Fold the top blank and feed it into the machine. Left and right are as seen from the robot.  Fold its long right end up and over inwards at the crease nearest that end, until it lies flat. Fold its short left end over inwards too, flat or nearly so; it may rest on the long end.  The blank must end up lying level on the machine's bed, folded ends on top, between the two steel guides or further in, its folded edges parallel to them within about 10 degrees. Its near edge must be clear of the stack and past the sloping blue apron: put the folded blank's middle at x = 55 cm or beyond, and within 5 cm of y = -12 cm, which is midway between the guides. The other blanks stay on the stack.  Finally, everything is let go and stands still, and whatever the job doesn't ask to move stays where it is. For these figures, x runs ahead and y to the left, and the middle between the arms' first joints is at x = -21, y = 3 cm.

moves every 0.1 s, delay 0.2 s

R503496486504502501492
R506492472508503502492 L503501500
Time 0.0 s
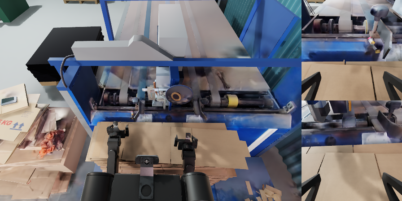C551 R553750375503537593600501496099e561772261 L441749396503537593600499497099e427774287

R508494459509504502495 L503501500
R510493460510505505492
R511493462509505508492
R512493465508505507500
R514495465509506509492
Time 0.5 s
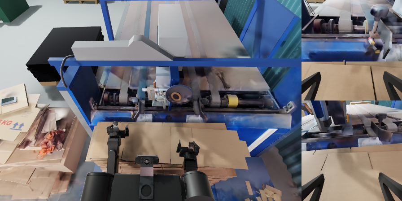C551 R556745360506519598599508493083e559766243 L441749396503537593600499497099e427774287

R515496464510506512492
R513501472505505508500
R513502474505503509492
R514497473510503514492
R520507467506504514487
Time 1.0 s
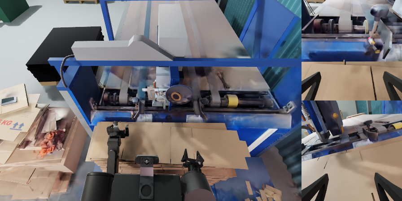C551 R561741346509501600596528491071e557754221 L441749396503537593600499497099e427774287

R519511469505503516492
R520513475505502515487
R519514477504502515492
R519516479503501515487
R518516481503500516492
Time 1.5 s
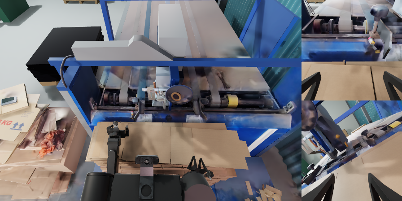C551 R568741332514487598582557496049e557741209 L441749396503537593600499497099e427774287

R519518483502500516500
R519519484501501517500
R518520486500501516500
R517519487500501516500
R516520490500501517500
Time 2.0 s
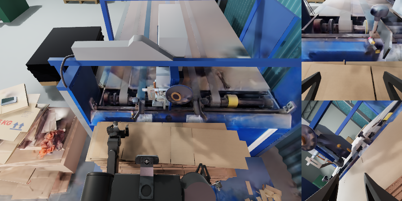C551 R575745324519483597559581503040e561734204 L441750396503538593600499497099e427774287

R514521491499501518500
R512523494498501518500
R510523495498502518500
R508522497498502516500
R506520499497502514500
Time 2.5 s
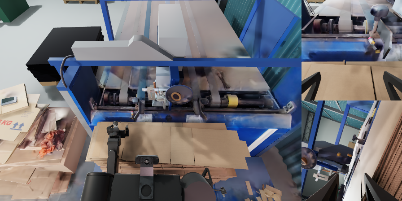C551 R582752321528487595528596505040e564732203 L441750396503538593600499497099e427774287

R505517501498502512500
R503513502498501508500
R503512503498501507500
R502511503498502507500
R502511503498502507500
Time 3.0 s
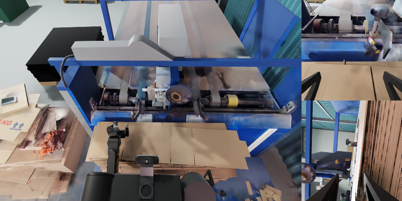C551 R585758320534494594509600503040e564732204 L441750396503538593600499497099e427774287

R502510503499502507500
R501507503499501505500
R500506502
R499504501
R499503501
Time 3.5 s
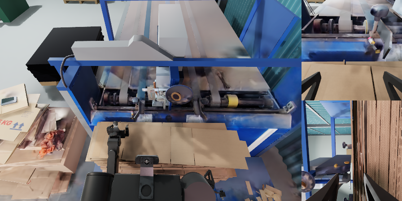C551 R586761321537499593500600501040e565734205 L441750396503538593600499497099e427774287

R499503501
R499503501
R500502501
R500502501
hold
hold
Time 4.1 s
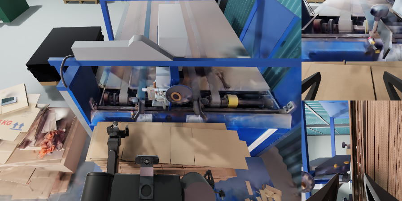C551 R586761321537499593500600501040e565734205 L441750396503538593600499497099e427774287

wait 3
R504500511500500500492
R508499521500500500492
R510495529
R511494528
R509495515502500499469
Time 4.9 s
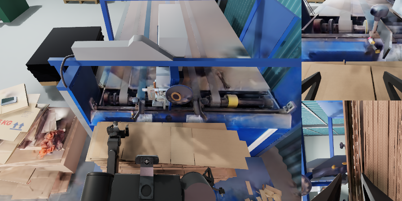C551 R587763328536501593499600499032e567738209 L441750396503538593600499497099e427774287

R506495504502501498469
R504500498500501499482
R503499497
R502498497
R502497498
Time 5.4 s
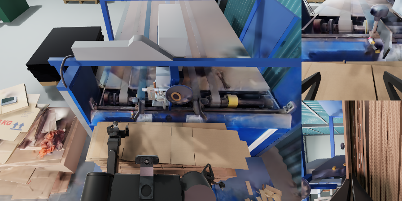C551 R589762332536500593499600501002e570742213 L441750396503538593600499497099e427774287

R501490497499501491499
R500483497499500483499
R498481498500500484499 L500497485502498503493
R497483498500500486499 L500495470505496505493
R497484498501500487499 L504495460505497505500
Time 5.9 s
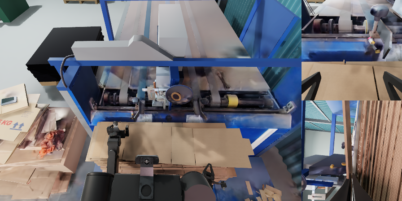C551 R590758332536495593518598498002e570741212 L440749396501537593600502499096e427774284

R496485497500499487499 L505495457505497504491
R495485497500499487499 L503489460508497503491
R495485497501500487499 L501492459508497503495
R494485497501500487499 L500495459508498502492
R493485496501500487499 L499496459509498500492
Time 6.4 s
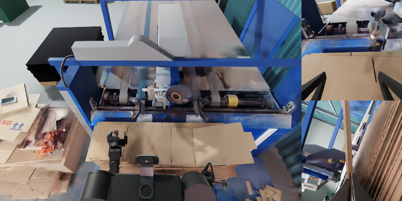C551 R588753331532488594542591497002e570740211 L440747378492525597599511505083e429773265

R493485495501500488499 L497497459509498500500
R492486495500500488499 L497498459509499499492e496477445
R491486496501500487499 L495498459511499498492e492472445
R492487496501500489499 L496500464509500497495
R491487495501500487499 L493503464510501496492
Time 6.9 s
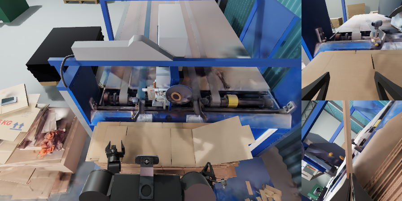C551 R585748330527482595564577497002e569738209 L439745360489504599599508510066e429764241

R488485494501499483499 L491499463514503494492
R491489495501500490499 L491507473505502497495
R491489496501500489499 L489511477504502497491
R487487495501500483499 L489504476512504492491
R485486494501500482499 L486513470508505492487
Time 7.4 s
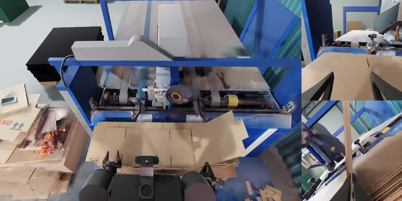C551 R581744329519477595581558498002e567737208 L436743346493483598600493506053e422751223

R484487495501500482499 L486516472506506492492
R484488496502500481499 L487512477508507490500
R484489496502501482499 L486513478507508490500
R483491497501501482499 L486514480505508490500
R483491497501501482499 L486514482504508489500
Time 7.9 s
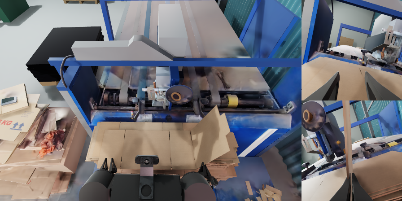C551 R573740328508472596597525499002e563736206 L431746334499464593595472490040e411741218

R483492498502501482499 L487512484504509489500
R483494498502501482499 L487513485503509488500
R483495499502501482499 L486513486501509488500
R482496500502501482499 L488514487500510488500
R482497500502501483499 L489513488499510487500
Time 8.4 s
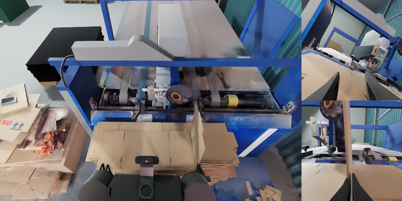C551 R565740327497472596599487499002e557737206 L426750327504454589582451471040e399735220

R481498500502500483499 L489514490498510486500
R481499501502500483499 L491513490497509486500
R482500501502500483499 L491513492495508486500
R482502501502501483499e496502501 L492513494494508485500
R483503501502501483499e500502501 L493513494492507485500
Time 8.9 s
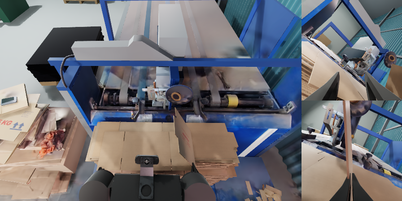C551 R557742327487476596588452500002e553738205 L421753323505453588559431459040e388731226

R481506501501499483499 L494512496491506486500
R484508500501499482499 L495509496491505486500
R486510500501500483499 L496510497489503486500
R487514500500500484499e501501501 L496511497487502486500
R488517501499501483499e506501502 L498510497486500486500
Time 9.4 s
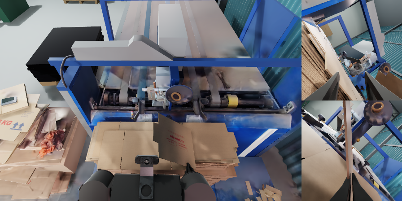C551 R550745327479480596564423498002e551739206 L417757323500463593533412465040e381727231

R488519500498500482499 L499511496486499487500e491488503
R493513500498499491499 L501510495490499493500
R494512500499499493498 L502510495490499495500
R493513500499500489498e509501502 L501511496489498493500
R493515500498500490498e510501502 L502510496489498493500
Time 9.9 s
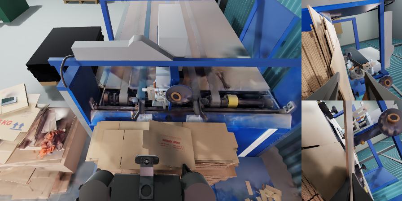C551 R546750328476486596541409497003e551739206 L415759324492479597515403480039e376724234

R494511500498498495498 L502509495492499496500
R495509500499498495498 L502508494493500497500
R495510500499499492498 L502509495491499496500
R495512500499499492498 L502509496490498495500
R495512500499499493498e509501502 L503509496491498494500
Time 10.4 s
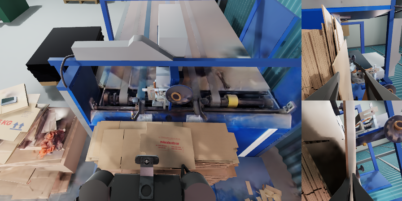C551 R545753328475491596526403498003e553740207 L415759325487489599506401490039e375722235

R495511500499499494497e510500502 L503508495492499496500
R495508499498498498497 L503508494494500498500
R495506499 L502508494495500499500
R495504499 L502509494496500500500
R495504500 L502509494496501500500
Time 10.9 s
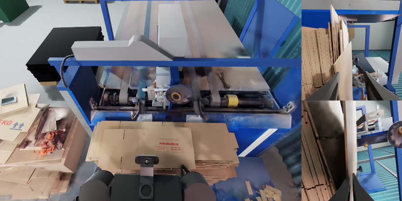C551 R545756328475493597517402498003e555740207 L415760325484496599500400496039e374721236

R495504500 L502509494496501500500
R495504500 L502509493496501500500
R495503499 L502509494496501500500
R495502499 L502509494496501500500
R495500500 L502509493496501500500
R495500500 L502509494496501500500
R495500500 L502510494496501500500
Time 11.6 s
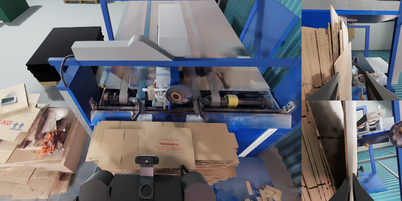C551 R545757328475495597517402499004e556740207 L415759325483495598500400495039e374721236

R495500500 L502510494496501500500
R495500500 L502510494496501501500
R495499500 L502510494496501501500
R495499500 L502510494496501501500
R495499500 L502503493495501501500
R495499500 L502497493495501501500
R496499500 L503496487496501500500
R497499500 L504498486
R498498500 L504500486
L503501490
L502505493
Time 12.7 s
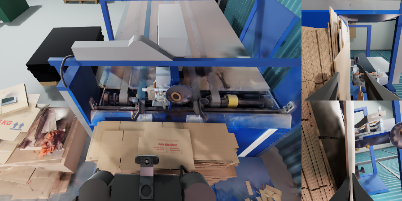C551 R544757328473495596518402500003e556740207 L415758322484498599501400498039e373718235

R503498500 L502506495
R503498500 L501509496
R503499500 L501509496
R502499501 L500506498
L500503499
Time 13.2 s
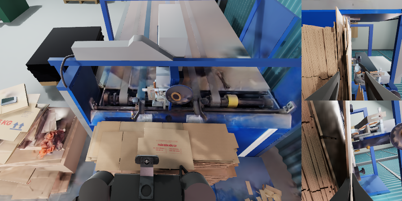C551 R543757328473495596519402500002e556740207 L416761320485500599501400500039e374718234

hold
hold
hold
hold
hold
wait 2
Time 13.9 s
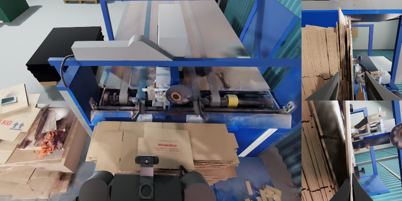C551 R543757328473495596518402500002e556740207 L416762320484500599501400500039e374719234

hold
L495500510501499500493
L490501519501498500493
L488500527
L489498528500499501500
R500500499500500500514 L494497518500500501468
R500500499500500500511 L498495508501501501468
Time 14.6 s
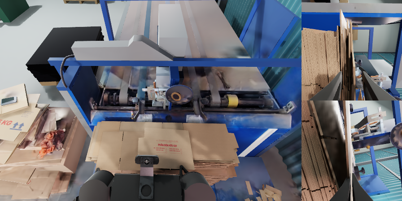C551 R543757328473495596518402500002e556740207 L413763328481501598500400501032e374722237

R500500500501500500509 L499497501501501500483
L499498501
L499498501
L499498501
R499500492 L500487501499500509499
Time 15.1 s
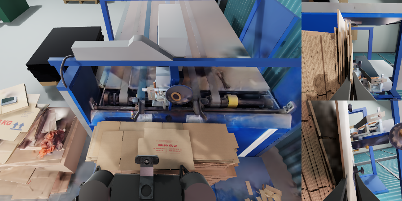C551 R543757328473494596518402499012e556739206 L412763329481500598500400500002e372722239

R500499484 L501476500499500518499
R500500473e504473482 L502472498499500519499
R501502467e503467479 L504472498500500518499e499485490
R498504478497500500500 L508472500500500518499e503490489
R497504492 L510473500500499518499
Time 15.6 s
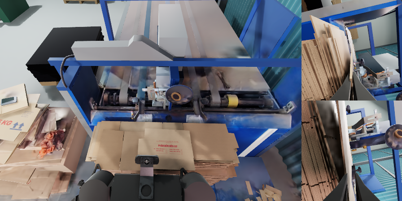C551 R544755320474493596517401497012e556734203 L414753330483495598528404500002e371718238

R497501500 L517474499500500518499
R497500501 L523475499500500518499
R497500501 L529477501500500516499
R496500501 L534479504500500513499
R497500501e507501502 L524486503500500506499e521527492
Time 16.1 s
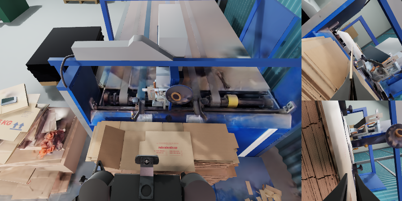C551 R544756317474495597517401499012e556729200 L422741331487488598564423499002e373720236

Re507501502 L524488505500500505499e525531494
L528485508500500512499
L527487509500500507499
L528489509501500507499
L532488511501501511499e540546509
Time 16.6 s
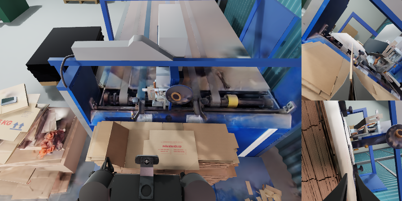C551 R543756317474495596517402500012e557729200 L435735335490486599579439499002e385736236

L531490512500501506499e543544508
L529492511500499507499
L533489513501500512499
L530494513500501508499
L531496513500501510499
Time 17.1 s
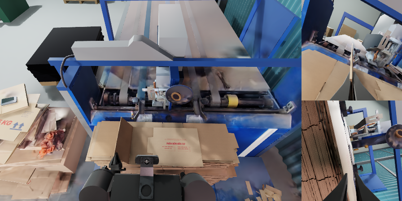C551 R543756317474495596517402499012e557729200 L449729340494483598592461499002e401754241

L533495514500500515499
L527499513500500508499
L526499515500500511499
L529499518499501518499
L520499515500501508499
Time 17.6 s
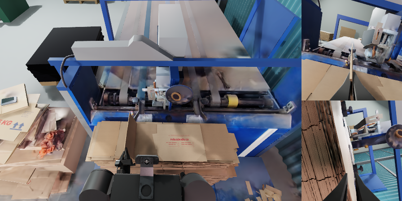C551 R543756317474495596517402500012e557729200 L462726345499482598599485499002e418766249

L518500515501500510499
L522501518500500517499
L526502525500500518499
L524502524501499518499
L514503516500499511499
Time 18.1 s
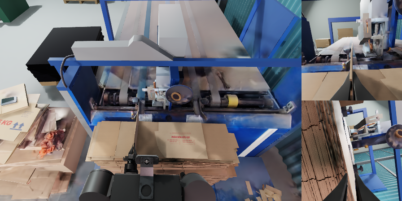C551 R543756317474495596517402500012e557729200 L475726354505482598599511497002e426771257

L512504513500500509499
L513504512500500511499
L513504513500499511499
L509503509500499507499
L508503507500500506499
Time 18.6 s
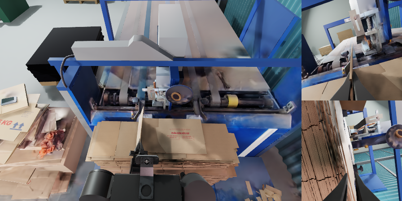C551 R543756317474495596517402500012e557729200 L482727360509483598594533497002e430774265

L508503505500500507499
L508503505500500506499
L508503504500500506499
L509503504500500506499e501502510
L509502504500500505499e501502510
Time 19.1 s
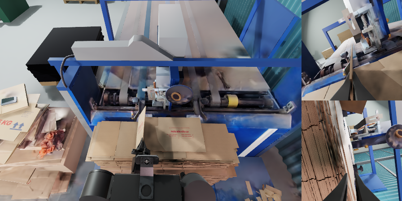C551 R543756317474495596517402500012e557729200 L485729361510484598590544498002e431774268

L509501503501501505499
L506502501
L504501500
L503500500
L503500500
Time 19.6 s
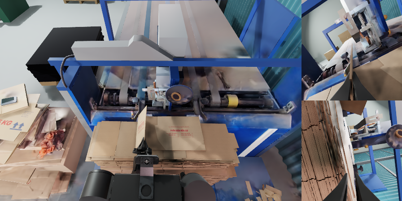C551 R543756317474495596517402500012e557729200 L486730362510484598587548499002e431775270

L503500500
L503500500
L502500500
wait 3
L502499501502499500499
L505499501504499500499
L504500507
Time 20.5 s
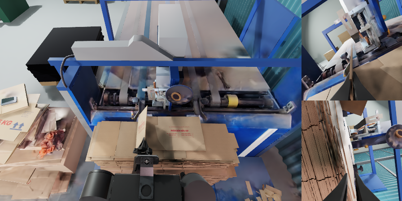C551 R543756317474495596517402500012e557729200 L487730362511483598587550499002e431775271

L503499513
L499497524
L498498532
L495499535
L498500534499498499499
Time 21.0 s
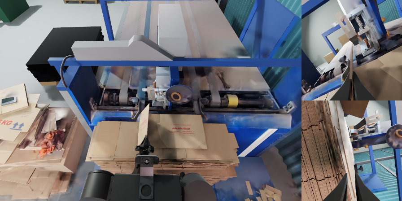C551 R543756317474495596517402500012e557729200 L489730370511481598587550500002e433775277

L501503525498499498498e502500525
L503508518496500498497e501499518
R505495512495498500493 L515519508491505506529
R510490524490497499493 L523528503486508513529
R513473535494496497500 L520525499488509515522
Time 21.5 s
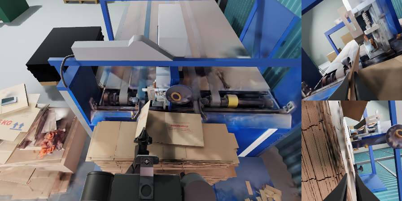C551 R543760318473502596518402507007e561731202 L489731380511486598586551498012e432775289

R512468537496496496506 L512517498491509514505
R511473536495496496506 L509515497492510514500
R512475535494496496505 L508511495494511513500
R512478536494496496500e551518547 L506512495494511513500
R511478536495496495505e551515553 L505513495494512513500
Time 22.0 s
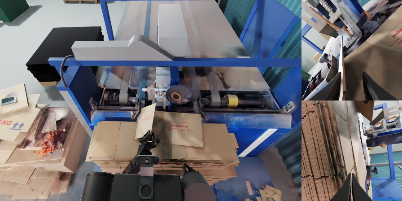C551 R550756334468524592515406530001e580737215 L498744379529512595565570471033e425773296

R510483535494496495505 L504510494495513513500
R511484536495497495505 L501507493496513513500
R512486537494497495500 L498502488497513512500
R514489537493497495500e533504561 L496498483497513512500
R517492538493499495500e529499560 L495495481497515512500
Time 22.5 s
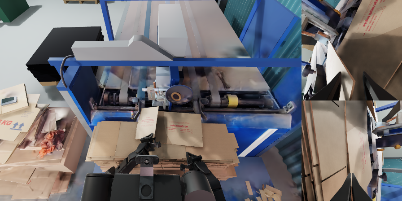C551 R555752350464541584507412546001e600745241 L501753376545532584537578450033e415768305

R516498536491498495500 L496492483499515511500
R512501536490498497500 L491488494500515512472
R513501538491499497500 L490487501498516511472
R512502537491499497500 L484483515501514512485
R512504536490498497500 L482486520501514512505
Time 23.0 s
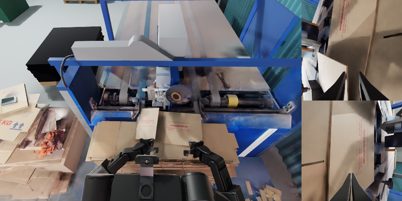C551 R562750367465557575499420560001e612744269 L500752369558550564502578438001e404758318

R511504533491498497500e513481543 L484496531501512511506
R510504530493500497500e513478536 L485504541500509509506
R509506521493500497500 L488509537499507508505
R505506521494499499500 L490511533499507509505
R505506522494499499500 L494512527499509509505
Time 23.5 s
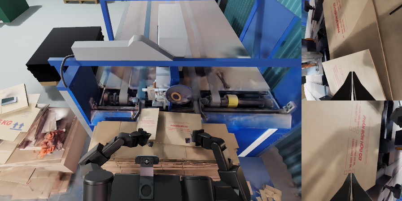C551 R567752382467568565493429570001e618737290 L495749381563558551474578443001e397742334

R505506521495499499500e506482524 L494510526499508507505
R501504515497499500500e508482515 L495507518499504505505
R504508509496500498500 L494508512499503505505
R501506509 L497507507499505504505
R498505510499499501500 L497505508500504504505
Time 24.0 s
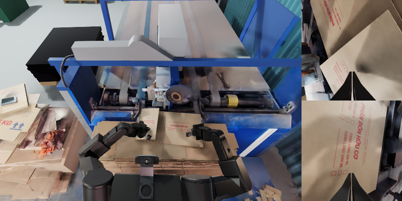C551 R570754390469574560490435575001e620732299 L495753391563566541458574447001e397733343

R497505509e502492509 L497504507500503503505
R496504507498499501500e502492509 L497505505499503503505
R500504505 L496504505500503503505
R502502507 L497503506500503502505
R501503507499500499500 L497503505500502502505
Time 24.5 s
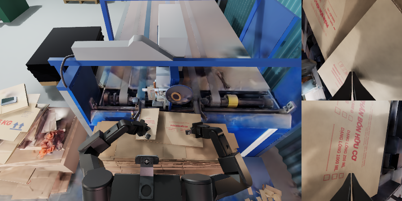C551 R570756394468575558490436576001e620729303 L495755393563569537450572451001e397729346

R499502504 L496503504500500502505
R497500503 L497501502500500501505
R495501500 L498501501499500500505
R495501500 L498501501500500500505
R495501500e500498502 L498501501500499500505
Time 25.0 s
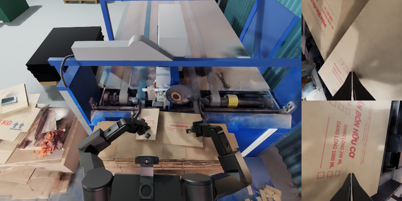C551 R571757396469575558489437577001e620728304 L495755394562570535448571452001e397727348

R495500500e501498502 L498501500500499500505
R497500500 L499500499499500500505
R500498501 L499500499499500500505
L500500500500500500505
L500500500500500500505
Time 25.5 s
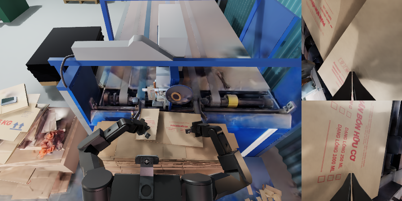C551 R570757396468576557489437577001e620728305 L494756394562570535447570452001e397727348

L499500500500500500505
L499500500500500500505
L500500500500500500505
L501500500500500500505
L501500500500500500505
R497504486 L497504494500500500505
R493507472 L493508489500500500505
R490510466 L490510487500500500505
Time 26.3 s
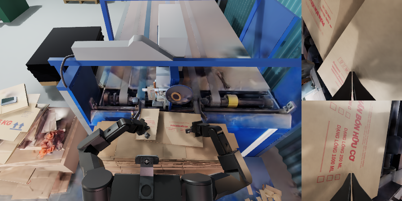C551 R570757396469575558490437577001e620728304 L494756395562570535447570452001e396727347

R491510479 L494512489500501500505
R495509493 L500512493500501500505
R500508495 L503510487499501500505
R500507492 L504507479499501500505
R501506499 L506505482499502500505
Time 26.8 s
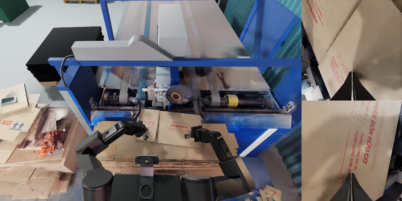C551 R568760388468574559490436576001e621729298 L490759393561570537448571452001e394728344

R503506507 L507505489498502500505
R502506516 L506505503498502500505
R502507520 L505505511498502500505
R499508519 L503505518500500501505
R495508510 L501504513500499501505
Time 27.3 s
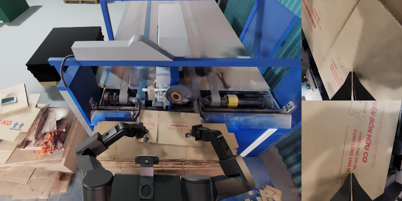C551 R570760393469575559489436576001e621728301 L492760391563569535448571452001e394729344

R494502506 L501499508499499501505
R494495507 L502493508499500501505
R494491506 L502489507500500500505
R492488503 L503487504500500500505
R492494500 L504492500500501500505
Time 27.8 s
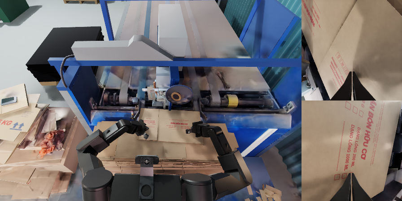C551 R571758397470576558489437577001e620728305 L491759396561571535447570452001e396727347

R492496501 L506493501501501499505
R492497502 L505495501501500499505
R492497501 L505495501501500499505
R492497501 L505496500501501498505
R492497501 L505496500501501498505
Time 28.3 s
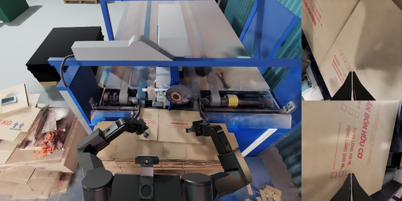C551 R571757397470577557489438578001e620727306 L491758396560572535447569451001e396726348

R493499501 L503498500501500500505
R496499500 L502499499500500500505
R498499500 L502498499500501499505
L500499500500500500505
L499500501500500500505
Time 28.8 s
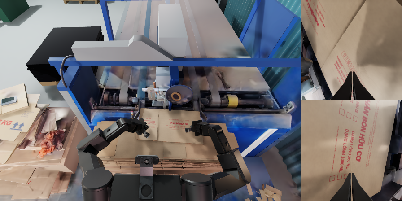C551 R570757397469576557489437577001e619728306 L493757396562571535447570452001e396726348

L500499500500500500505
L498500501500500501505
L500500500500500500505
L499499501500500500505
L499500500500500500505
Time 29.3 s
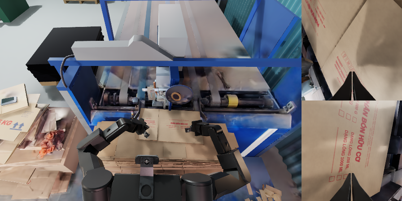C551 R569757397469576557489437577001e619729306 L492757396562571535447570452001e396726348

L499500500500500500505
R498506490 L498504497500500500505
R496511480 L496508494500500500505
R497518481 L497514493500500500505
R501519489 L496519494499500501505
R506511504 L498517497498499501505
R506509508 L498511503498498501505
R507509521497501498500 L499508514498494501505
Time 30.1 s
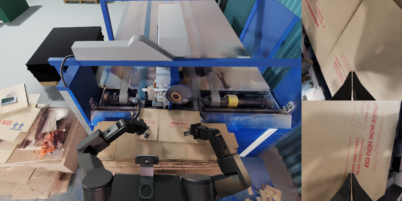C551 R567760394467573559489435575001e619730304 L492759396562569536448571453001e396727347

R507509532497502499500 L499507524499491501505
R505510538497502500500 L503506531499489500505
R504510537497502500500 L500506535498488500505
R504511537497503499500 L500506536498487500505
R503511523497502499500 L498507523498491500505
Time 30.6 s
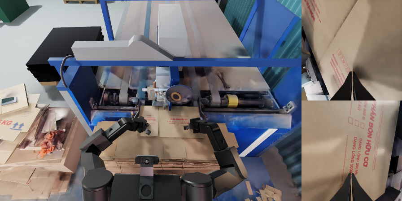C551 R568760408468574559489435575001e616729314 L493760407556570545455571446001e401729349

R504511522497503499500 L500507523498491499505
R506510529498505498500 L498507531498488500505
R504511537497506499500 L499508538497487500505
R503511536497505499500 L498508538498487500505
R505511536497506498500 L497508539498486501505
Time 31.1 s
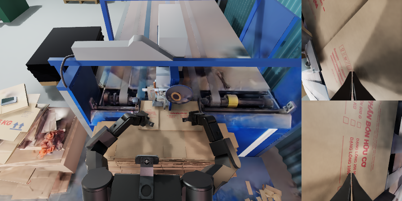C551 R568760424471574561492434575001e610726326 L494759422548569554466571439001e410729353

R506511535497507499500 L497509538498486501505
R505511535497507499500 L497509537498486501505
R506511531497506499500 L497509532497487501505
R506511525497505499500 L497509528497489501505
R508510520497505499500 L497509523498491500505
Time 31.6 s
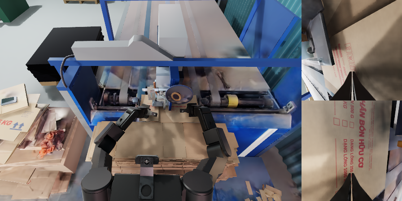C551 R568760442476574563498434575001e601722340 L494759440535569563481571433001e420727359

R507510512497504499500 L496509514498494501505
R506503508497502498500 L496501509498497501505
R506494507498501498500 L496494509498499501505
R507490505 L497490507499499500505
R505488502 L499488504500499500505
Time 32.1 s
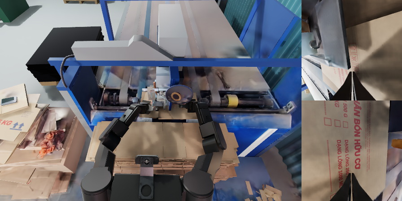C551 R569759449479575563500436576001e596717346 L493759447529571564486570430001e426724362

R505496499 L503496499500500500505
R504499499 L504500498500501499505
R504499500 L504501498500501499505
R504500500 L503501498500500500505
R504499500 L503501498500500500505
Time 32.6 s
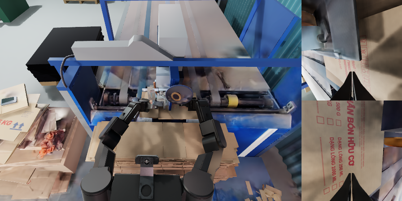C551 R570757449480575563500436577001e596715348 L492756449528571565486570430001e427722363

R504500500 L504501498500501499505
R504499500 L504500498500501499505
R504499500 L503500499500500500505
R503500500 L502501499500500500505
R503500500 L501502499500500500505
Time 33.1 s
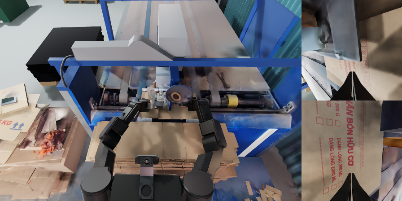C551 R569756449479575563500436577001e596715348 L493756449529570565486570430001e427722363

R502500500 L499502499499500500505
R503501499 L499503499499500500505
R502501499 L499502500500500500505
R502501499 L498502500500500500505
R502501499 L498502500499500500505
R502501499 L498501500500500500505
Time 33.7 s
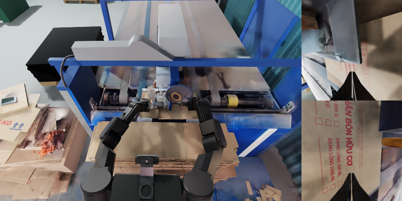C551 R569756450479575563500436577001e596715348 L493756448529570565486570430001e427722363

R502502499 L498500501500499500505
R502501499 L499500500500500501505
L500500500500500500505
L499500501500500500505
L499500500500500500505
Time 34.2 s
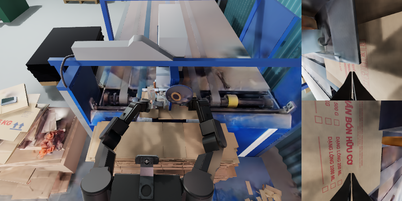C551 R570756449480575563500436577001e596715348 L493756448529570565486570430001e427722363

L499500500500500500505
L500500500500500500505
R502501485500499500500 L501500488500503500505
R503502470500497500500 L501501475500506500505
R503502476501497501500 L500500480501505500505
R501500477501496501500 L498499481501506500505
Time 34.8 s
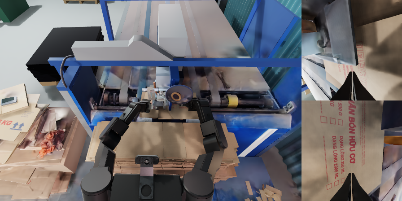C551 R571757444479576562499437578001e599716345 L495756444532571563483570430001e425723362

R497495473502495501500 L500496476501509500505
R500493480503496500500 L500496481501507499505
R503501475500496500500 L499500479501507500505
R499499470500495502500 L502500473500510500505
R501496478502497501500 L501500479501507500505
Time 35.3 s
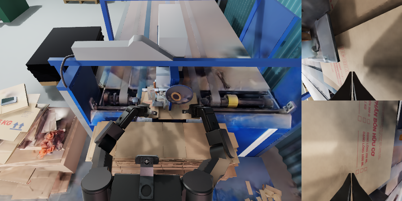C551 R572759432475577559495438578001e607722334 L494756435538571560477570432001e419727358

R503509491 L499511491501502500505
R496515501 L501520497500501500505
R495512507 L499518503499499502505
R495512509499501500500 L497511510499496502505
R497508524499504499500 L496506526499490501505
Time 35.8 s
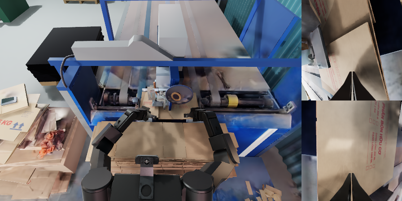C551 R573760427473574561493435576001e609723330 L495759430543569558473571435001e417729357

R495509534498505500500 L495506536499487501505
R492510529497504501500 L496507529498489502505
R493510526498503500500 L495507527497490502505
R494508526499503500500 L496507527498490501505
R493510524497503500500 L495508525498490501505
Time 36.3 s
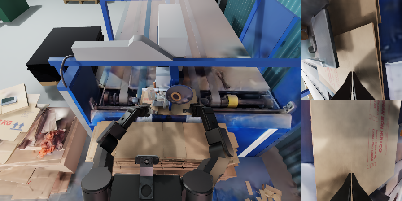C551 R574760440477574563498434576001e603720339 L495759442534569564483571432001e424727360

R492510518497502500500 L495507519498492501505
R492501513 L495500514498496501505
R493493510 L495492512498498501505
R492490507 L495489508499499501505
R491486505 L498486505500499500505
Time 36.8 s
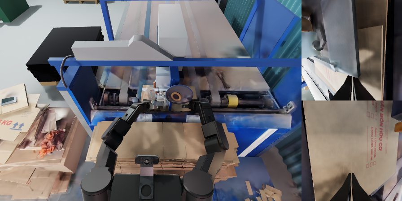C551 R575760448480576562501437577001e599716345 L494759450527570566489570429001e430723363

R489491503 L501490502501500500505
R489495503 L502492502501500499505
R488495503 L501494502501500500505
R489495503 L502493502501500500505
R488495503 L502493502501500499505
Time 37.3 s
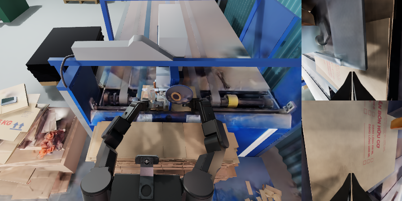C551 R576758448482577561500438578001e598714347 L493758451526571565489569429001e430721364

R488495503 L502493502501500499505
R489496503 L502494502501500499505
R492496503 L503495501501501500505
R497497502 L502497500500501500505
R500498501 L502498500500500500505
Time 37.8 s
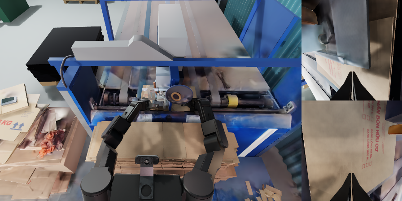C551 R573757449480576562500437578001e597714347 L493757452525571566490570429001e430721364

L501500500500500500505
L502500499500500500505
L500501499500500500505
L501501499500500499505
L500502500500500500505
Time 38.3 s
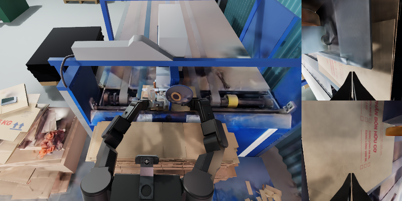C551 R573757449480576562500437578001e597714347 L493756452525571566489570429001e431721364

L499502500500500500505
L498502500500500500505
L499502499500500500505
L498502500500500501505
L498502500500500500505
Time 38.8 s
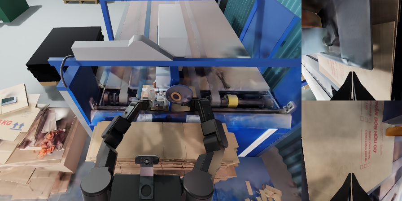C551 R573757449480576562500437578001e598715346 L494756452526570566489570430001e429722364

R500500485500499500500 L498501485499503500505
R500499470500498500500 L498501470499506501505
R503502470 L498500473501505500505
R514502468500499499500 L496494475501506499505
R510491467500497500500 L499485470501509499505
R509486467501497499500 L497482471502509499505
R510481461501497499519 L492477464501510499519
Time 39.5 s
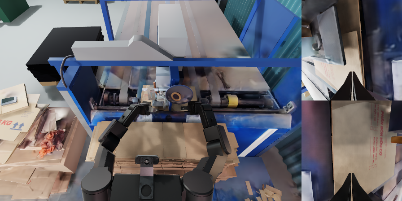C551 R570754436475575561497437577001e604720338 L495754438533572562481569430001e422727359

R507474454500495500519 L488470457501512499519
R510470453501496499531 L483464457503512499531
R510469456502497499522 L480466460503511500522
R507484473502498499512e520491479 L488480477503506500513
R508497490e516486488 L495492493e489496497
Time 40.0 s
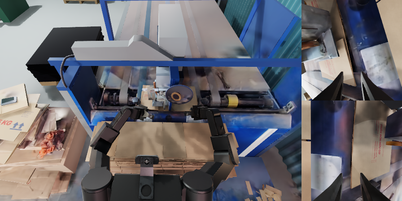C551 R570741416470575558492437577038e611723327 L489742418546572553467569435038e411729354

R513508494497501495500 Le495497499
R508504498498501498500 L498503498
R506502499 L497501500
R506502499 L497500500
R506503499
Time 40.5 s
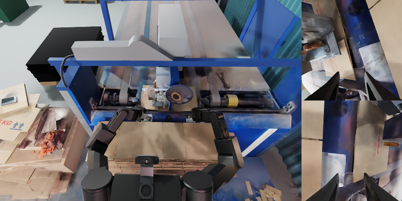C551 R570740413469575559491436576039e615722323 L488740416547570554468570437040e407728353

R506503499
R505502500
R502501500
hold
hold
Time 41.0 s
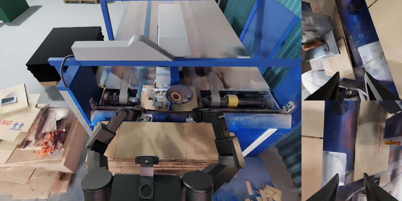C551 R572740413470575559491437577039e615722323 L487740416546570554467570437040e407728353

hold
hold
hold
hold
hold
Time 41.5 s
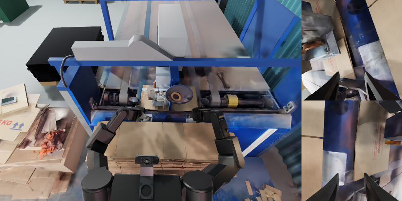C551 R572740413470575559491437577039e615722323 L487740416546570554467570437040e407728353

hold
hold
hold
hold
hold
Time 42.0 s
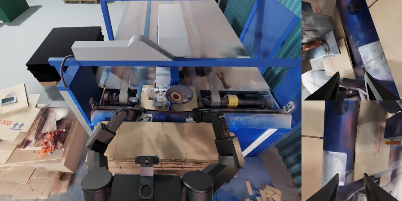C551 R572740413470575559491437577039e615722323 L487740416546570554467570437040e407728353

hold
hold
hold
hold
hold
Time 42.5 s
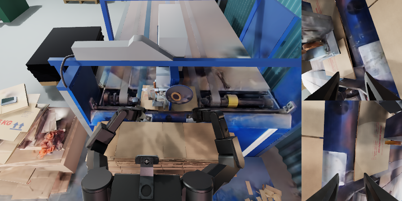C551 R572740413470575559491437577039e615722323 L487740416546570554467570437040e407728353

done
